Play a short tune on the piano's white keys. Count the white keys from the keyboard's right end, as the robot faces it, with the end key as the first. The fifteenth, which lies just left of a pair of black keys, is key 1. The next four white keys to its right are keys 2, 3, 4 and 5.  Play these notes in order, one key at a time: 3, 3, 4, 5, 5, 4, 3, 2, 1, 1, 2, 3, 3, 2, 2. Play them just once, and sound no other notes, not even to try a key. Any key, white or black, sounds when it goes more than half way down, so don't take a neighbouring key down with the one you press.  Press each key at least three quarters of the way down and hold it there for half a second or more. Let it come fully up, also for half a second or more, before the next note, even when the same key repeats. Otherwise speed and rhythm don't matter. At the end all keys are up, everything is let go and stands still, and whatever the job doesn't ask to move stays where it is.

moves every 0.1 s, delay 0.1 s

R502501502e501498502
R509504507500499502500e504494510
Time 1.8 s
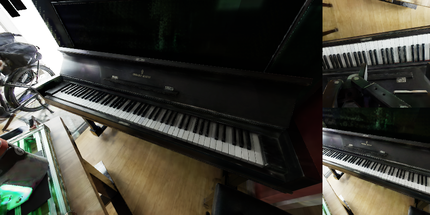C545 R403509354516598493417517553087e347456250

R520508515500497505500e510487521
R535514525500495507500e517480535
R553521532501494510500e526474550
R569528537501493513500e536470563
R583537539502493515500e549470573
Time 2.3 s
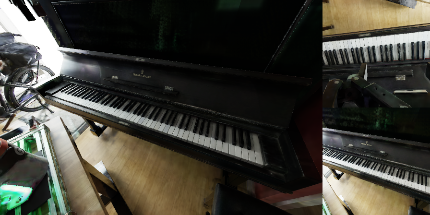C545 R412514360512599494414513549087e352452257

R596547537503493516500e562473579
R608558531504494516500e575479581
R617570520505494516500e586488579
R585552514504496512500e567495557
R589560503505497510500e573504552
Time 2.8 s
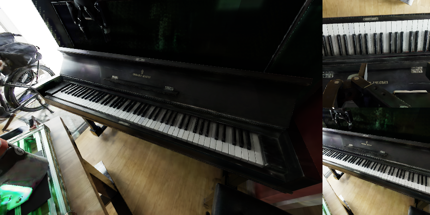C545 R448535367495600498410497542087e371444281

R594568492506497508500e578512545
R606583475507497507500e587521542
R581565478505498506500e568519531
R580575468505499505500e573527527
R577581461505499504500e575533520
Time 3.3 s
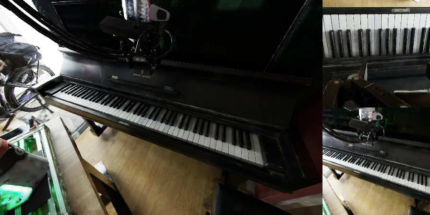C545 R483565357486599503409486540087e401449297

R577590448505499503500e578540514
R572596436504499503500e578545508
R562592434503499502500e572547503
R550580441503499501500e560544499
R537561456e545536498
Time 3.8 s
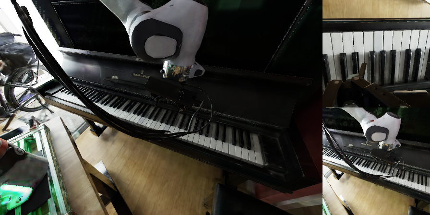C545 R504595334483598505410482539087e423460300

R526538474e529525498
R517517490e516514499
R512503500
R509496504
R507495504
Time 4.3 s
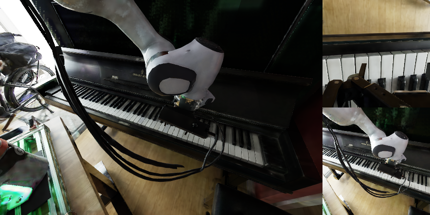C545 R510609324482598505410481538087e433469300

R505496504
R503497502
R502498501
hold
hold
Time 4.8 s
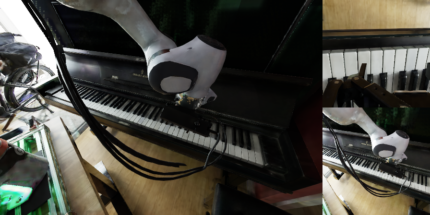C545 R512608326483598507409482538087e433469300

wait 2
R496504498
R493507498
R491511498
R491514498
R494516500
R496516502
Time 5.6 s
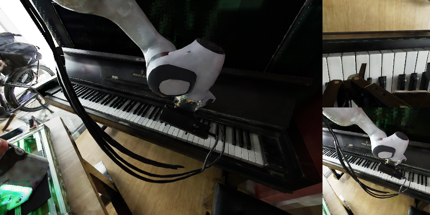C545 R510610325482598507409481538087e433469300

R498515503
R499513504
R500512505
R501512506
R501512506
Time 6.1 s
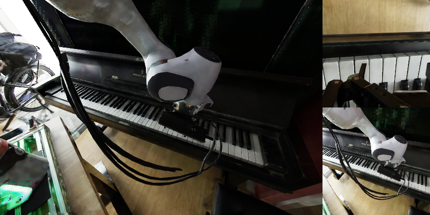C545 R510614325482598507410481538087e435471300

R502510506
R502507505
R502505505
R502503505
R502503505
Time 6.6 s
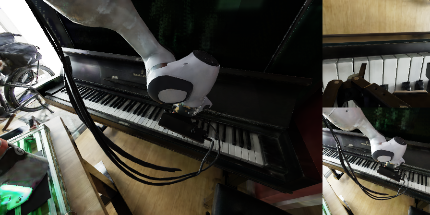C545 R510616325482598507410481538087e436472301

R502503504
R501503504
R501503502
R501502501
hold
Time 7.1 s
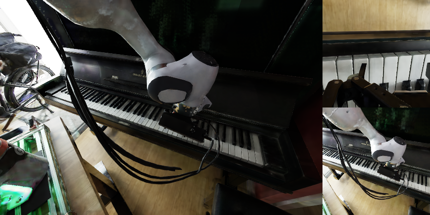C545 R510617326483598507409481538087e436473301

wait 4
R500503500
R500506501
R500509501
R501511502
R501511503
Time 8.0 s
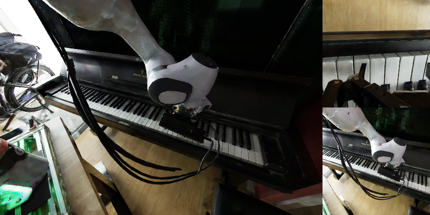C545 R510619326483598507409481538087e437474301

R501510503
R501508502
R501508502
R501508502
R501508502
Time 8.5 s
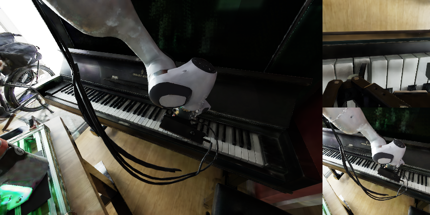C545 R510621326483598507409481538087e438475302

R501508502
R500509501
R500509501
R500509501
R500509501
R500509501
R500509501
R500509501
R500509501
R500509501
R500491501
R500473501
R500468501
R497465500
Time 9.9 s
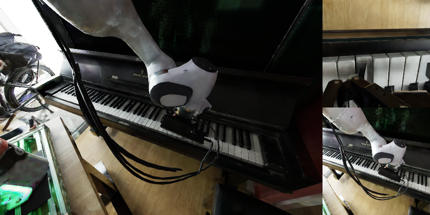C545 R512620327484598508409482538088e438475302

R493472498
R491482497
R490496496498500503500
R489506495498500503500
R489513495498500502500
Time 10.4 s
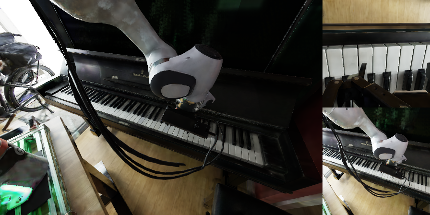C545 R513614328484598509409482537088e436472301

R491518495
R493519496
R495518497
R497514498
R498510499
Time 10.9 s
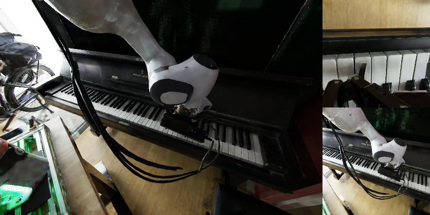C545 R511620327483598508409481538088e438475302

R499508499
R499507500
R499507500
R499508500
R499510500
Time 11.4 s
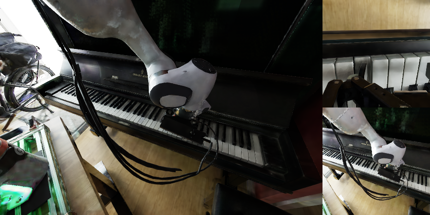C545 R511622327483598507409481538088e438476302

R499512500
R499513500
R499515500
R499494500
R499473500
R501468499
R502464498
R509472492
R516481485
R513496484498500503500
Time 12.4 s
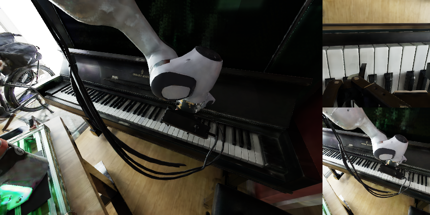C545 R515613328485598509409483538088e437473301

R508508486498500503500
R501517491498499503500
R498523494498498502500
R497521496
R498518497
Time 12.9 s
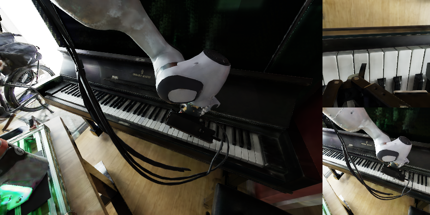C545 R516618325483598508410481539088e439476301

R500513498
R501510498
R501508499
R501508499
R501508499
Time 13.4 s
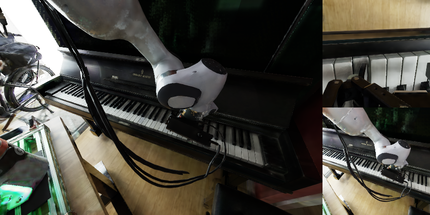C545 R516621325483598508410481539088e440478301

R501508499
R501510499
R501512499
R501513499
R501515499
R501494499
R501473499
R502468498
R502465496
R508472490
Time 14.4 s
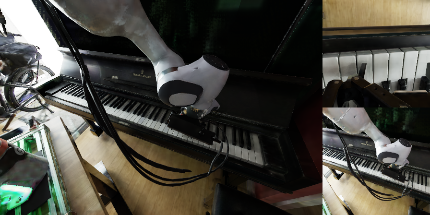C545 R518618326484598508410482539088e440477301

R516482484499498502500
R514497483498498502500
R508510485498498502500
R502520489498498503500
R498523493498498503500
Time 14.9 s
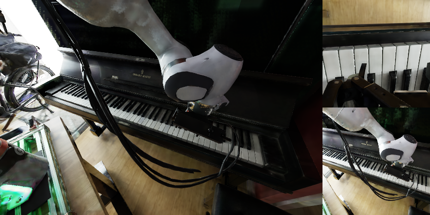C545 R522614324484598509410482539088e440477300

R499519494498498502500
R500515495
R500511496
R501508497
R501507497
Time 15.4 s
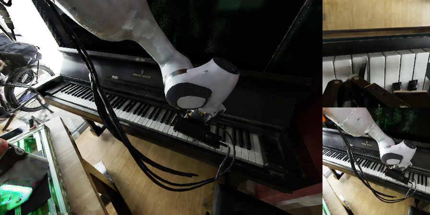C545 R521620323482598508410480540088e442480300

R501508497
R501509497
R501510498
R501508498
R501508498
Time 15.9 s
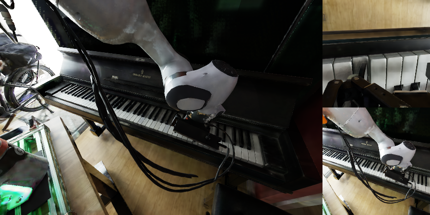C545 R521622323482598508410480540088e443481300

R501508498
R501508498
R501508498
R501508498
R501508498
R501508498
R501491498
R501473498
R501468498
R498465497
R494471496
R492480494498498502500
R491493493498498502500
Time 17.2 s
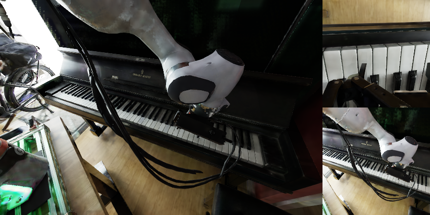C545 R524615324484598509410482539088e441479300

R490503492498498502500
R490509492498498502500
R492514493498498501500
R494515493
R496514494
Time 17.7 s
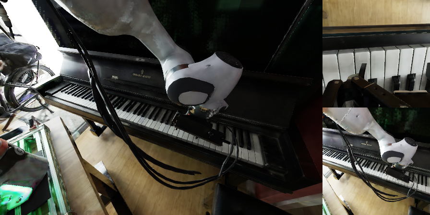C545 R522618324483598508410481539088e442480300

R497510495
R498507496
R498505497
R498505497
R499505497
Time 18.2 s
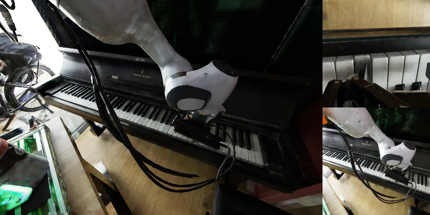C545 R522622323483598508410481539088e443481300

R499507497
R499509497
R499511497
R499512497
R499514497
R499493497
R499473497
R496467498
R493464499
R479470502
R466479505498498502500
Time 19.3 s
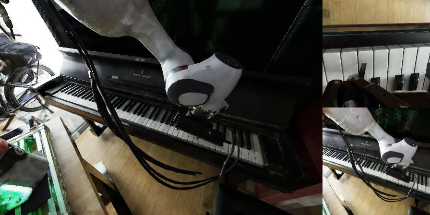C545 R524617324485598509409482539088e442479300

R466493503498499503500
R472502500498499502500
R483508496
R490511494
R495511494
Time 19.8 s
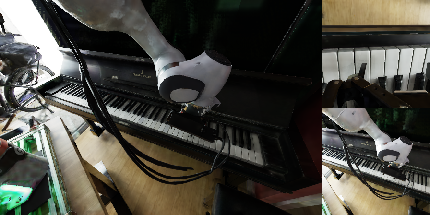C545 R517617326482598508409481537088e439477301

R498512495
R499510496
R499508497
R499506497
R500505498
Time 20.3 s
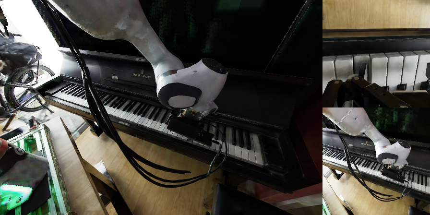C545 R516622325483598507409481537088e441478302

R500505498
R500507498
R500509498
R500511498
R500512498
R500514498
R500493498
R500473498
R498467499
R493464499
R479470502
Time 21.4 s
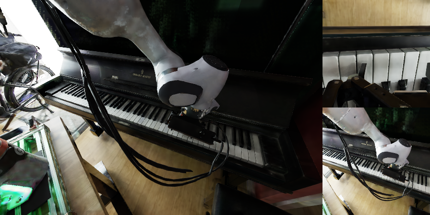C545 R518619326484598508409482537088e440477301

R467479505
R466486504498501503500
R473496502
R482504498
R489510495
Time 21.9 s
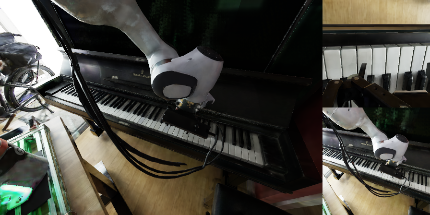C545 R512615328482598508409481537088e437474302

R493513495
R496512496
R498511496
R499508497
R500505497
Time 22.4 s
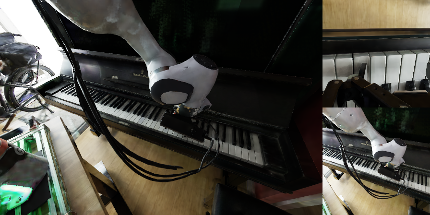C545 R511620327482598507409481537088e438475302

R500504498
R500505498
R500506499
R500507499
R500507499
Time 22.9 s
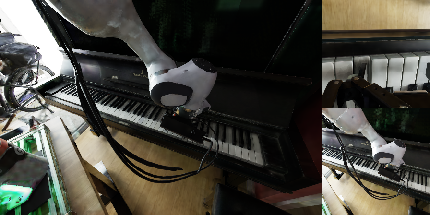C545 R511622327482598507409481537088e438476302

R500507499
R500507499
R500507499
R500507499
R500507499
R500507499
R500507499
R500490499
R500473499
R498468500
R493464500
R479471503
R467479506
R466492504
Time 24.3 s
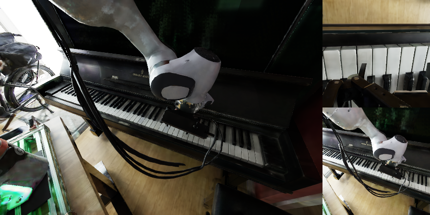C545 R511615329484598508409482537088e436473302

R473501502
R483508498
R491511495
R495512495
R498512496
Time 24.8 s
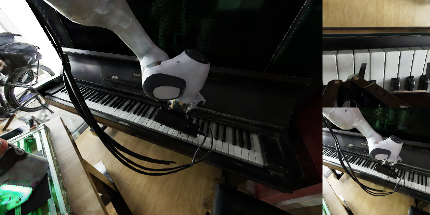C545 R506618330482598507409481537088e435472303

R498510497
R499508497
R499506498
R500505499
R500505499
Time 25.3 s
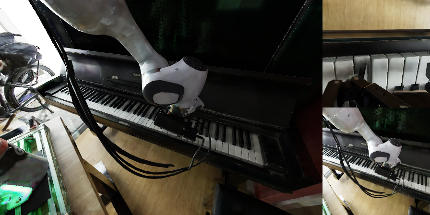C545 R505622329482598506409481537088e436474303

R500507499
R500509499
R500511499
R500513499
R500514499
R500493499
R500473499
R497468500
R493464500
R479470503
R466479506
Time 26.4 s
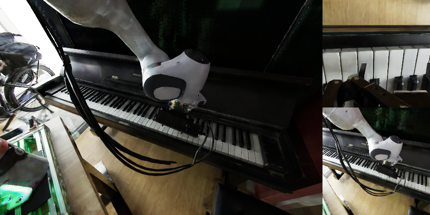C545 R507617331484598507409482537088e435472303

R466492504
R473501502
R484507498
R491511496
R495513496
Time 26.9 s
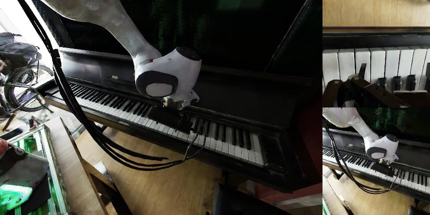C545 R500617332482598507409481537088e432469303

R497513497
R498511497
R499508498
R499506499
R499505499
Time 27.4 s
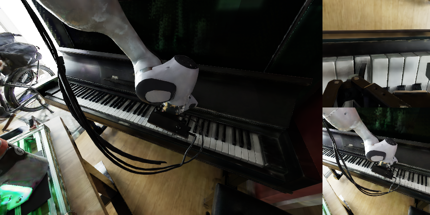C545 R500621331482598506409481537088e434471304

R499505500
R499507500
R499509500
R499511500
R499513499
R499514499
R499493499
R499473499
R499468499
R497464499
R494470497
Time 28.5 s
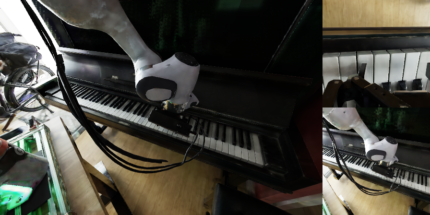C545 R501619332484598507409482537088e433471304

R492479495
R490493494
R489505493
R489511493
R492515494
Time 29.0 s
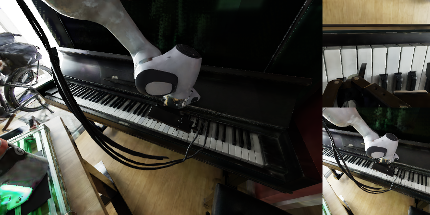C545 R501615333483598507409482537088e432469303

R494513495
R497511496
R498509497
R499505498
R499505499
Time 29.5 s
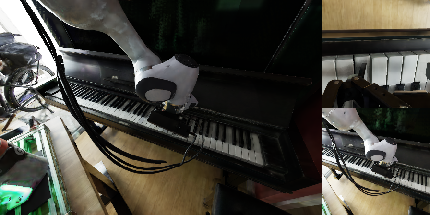C545 R500621332482598506409481537088e434471304

R499505499
R499506499
R499507499
R499507499
R499507499
R499507499
R499507499
R499507499
R499507499
R499507499
R499507499
R499490499
R499473499
R501468498
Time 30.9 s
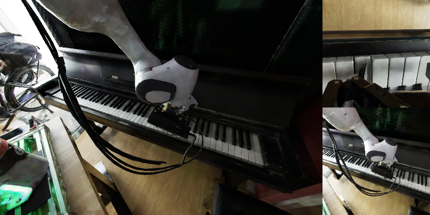C545 R500621332483598506409482537088e434471304

R501465497
R508471491
R516479485
R514493484
R508504486
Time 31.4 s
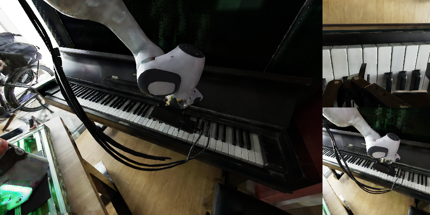C545 R506613331484598508409482538088e433469303

R500513491
R496518494
R496517496
R498514498
R499510498
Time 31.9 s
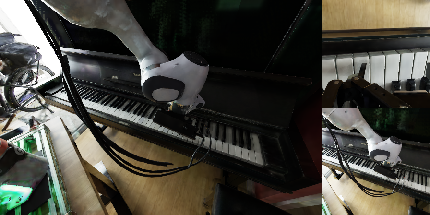C545 R505619329482598507410481539088e435472303

R500507499
R500506500
R500505500
R500505500
R500507500
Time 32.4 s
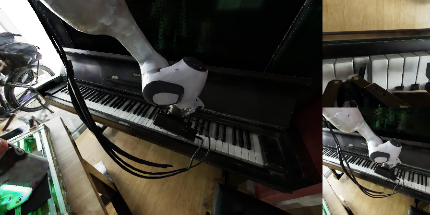C545 R505622329482598507410481539088e436473303

R500509500
R500511500
R500512500
R500514500
R500493500
R499473500
R501468499
R501464497
R509471491
R516479485
R514493484
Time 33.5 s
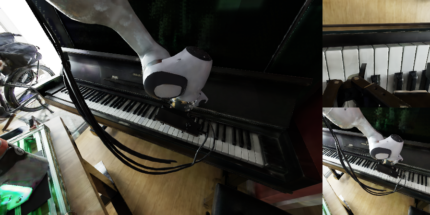C545 R509614330484598508410482539088e435472302

R508504485
R501514489499498502500
R496519493499498502500
R496517495
R498514497
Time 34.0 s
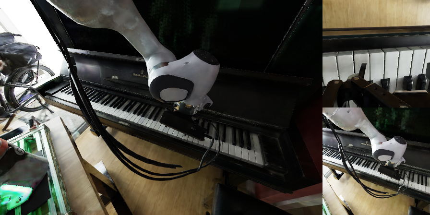C545 R511618328483598508410481539088e437473302

R499510498
R500507499
R500505499
R500505499
R500505500
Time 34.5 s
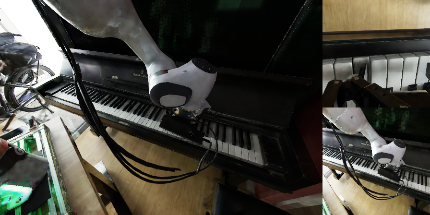C545 R510622327483598507410481539088e438475302

R500506500
R500508500
R500510500
R500512500
R500513500
R500493500
R500472500
R500467499
R498464499
R494471497
R492480495
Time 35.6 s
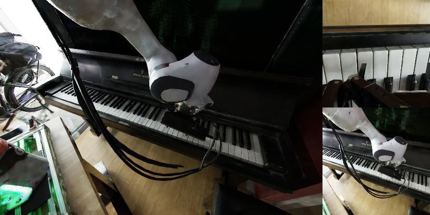C545 R513616328484598508409482538088e437474302

R490494494
R489505494498499502500
R490511494
R492514494
R494513495
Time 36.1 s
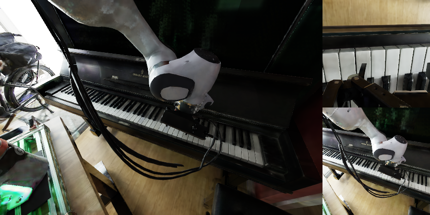C545 R511617328483598508410481538088e437474302

R496511496
R498509497
R499505498
R499504498
R499505499
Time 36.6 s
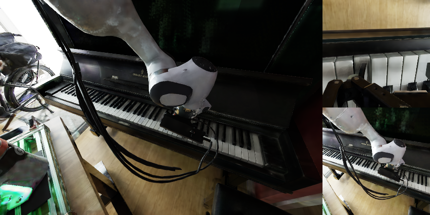C545 R511621327483598507410481539088e438475302

R499506499
R499507499
R499506499
R499506499
R499506499
R499506499
R499506499
R499506499
R499506499
R499506499
R499489499
R499472499
R497467500
R492464500
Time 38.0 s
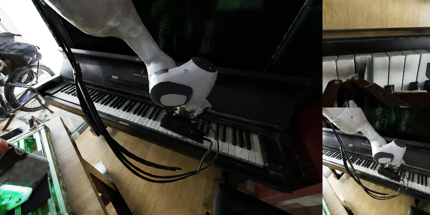C545 R512620328484598508410482539088e438475302

R478471503
R466480505
R466493503
R473502500
R484508497
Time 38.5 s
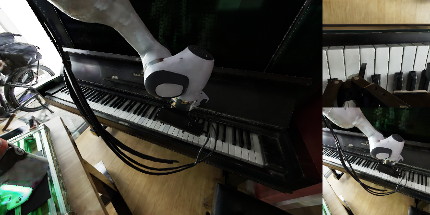C545 R508615330483598508409481537088e434471302

R491511495
R495512495
R498512496
R498510496
R499508497
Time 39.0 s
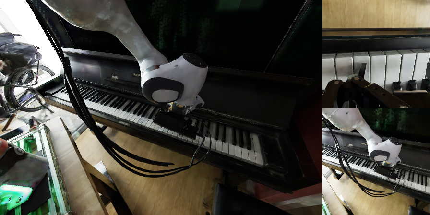C545 R505620330483598507409481537088e435472303

R499506498
R499505498
R500505499
R500507499
R500509499
R500511499
R500512499
R500514499
R500493499
R500472499
R499467499
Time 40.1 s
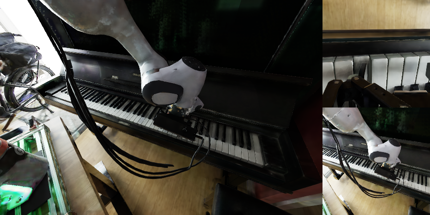C545 R505621330483598507409482537088e436473303

R497464498
R494471496
R491479495
R490494493499501503500
R489505493499501503500
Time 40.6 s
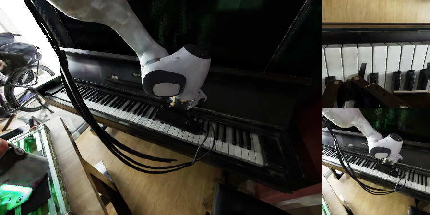C545 R508615331485598508409483537088e434471303

R489511493499501503500
R491514493
R494513494
R497511496
R499508497
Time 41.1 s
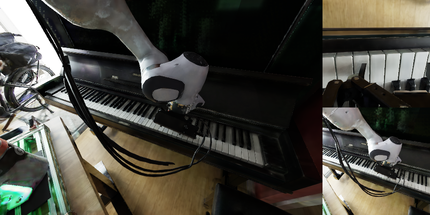C545 R505620330482598507409481537088e435472303

R500505498
R500504498
R500505498
R500506499
R500507499
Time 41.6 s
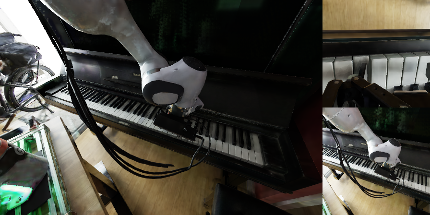C545 R505622329482598507409481537088e436473303

R500507499
R500507499
R500507499
R500507499
R500507499
R500507499
R500507499
R500507499
R500491499
R500474499
R499456497
R496438494
R490427487
R485422480
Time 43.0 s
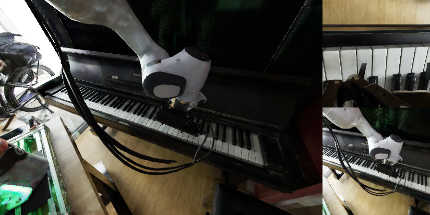C545 R507613331484598508409482537088e433470302

R480427473
R476434468
R476450470497500501500
R478463474497499501500
R480477480497499502500
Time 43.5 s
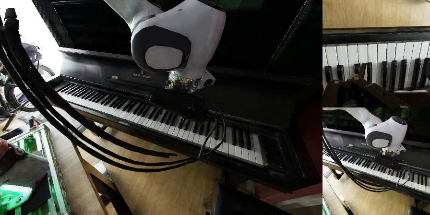C545 R506591325484598510409482538088e422459297

R483487485497499502500
R486492487497499502500
R487494488497499502500
R488493488497499501500
R489493488497499501500
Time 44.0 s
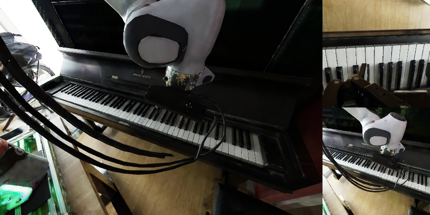C545 R504589324484598509409481538088e419457295

R490492490
R493493493
R496495497
R498498499
hold
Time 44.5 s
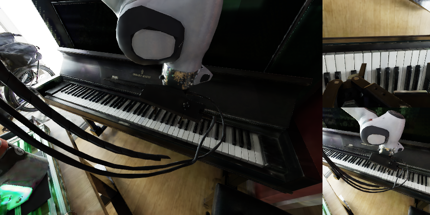C545 R501586321483598507409482537088e416455295

R501502501
R502502501
R502502501
R502502501
R502502501
R502502501
R502502501
R502502501
R502502501
R502502501
R503501501
R503501502
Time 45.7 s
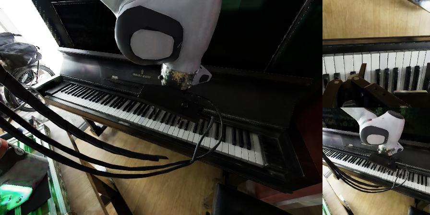C545 R501587321482598506409481538088e416455294

R503500502
R503500501
R502500501
hold
hold
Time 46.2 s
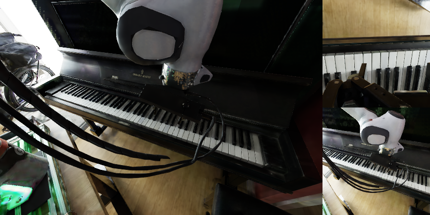C545 R502587321483598506409481538088e417455295

hold
hold
hold
hold
hold
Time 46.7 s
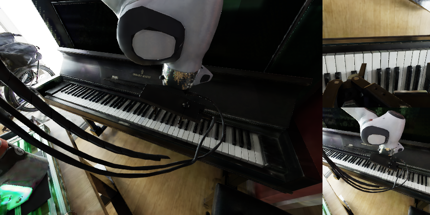C545 R502587321483598506409482538088e417455295

hold
hold
hold
hold
hold
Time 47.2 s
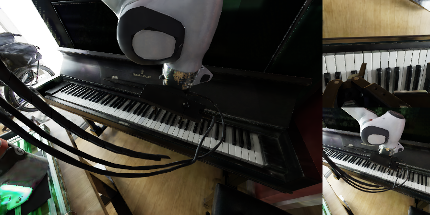C545 R502587321483598506409482538088e417455295

hold
hold
hold
hold
hold
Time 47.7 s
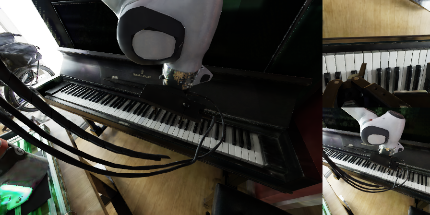C545 R502587321483598506409482538088e417455295

done
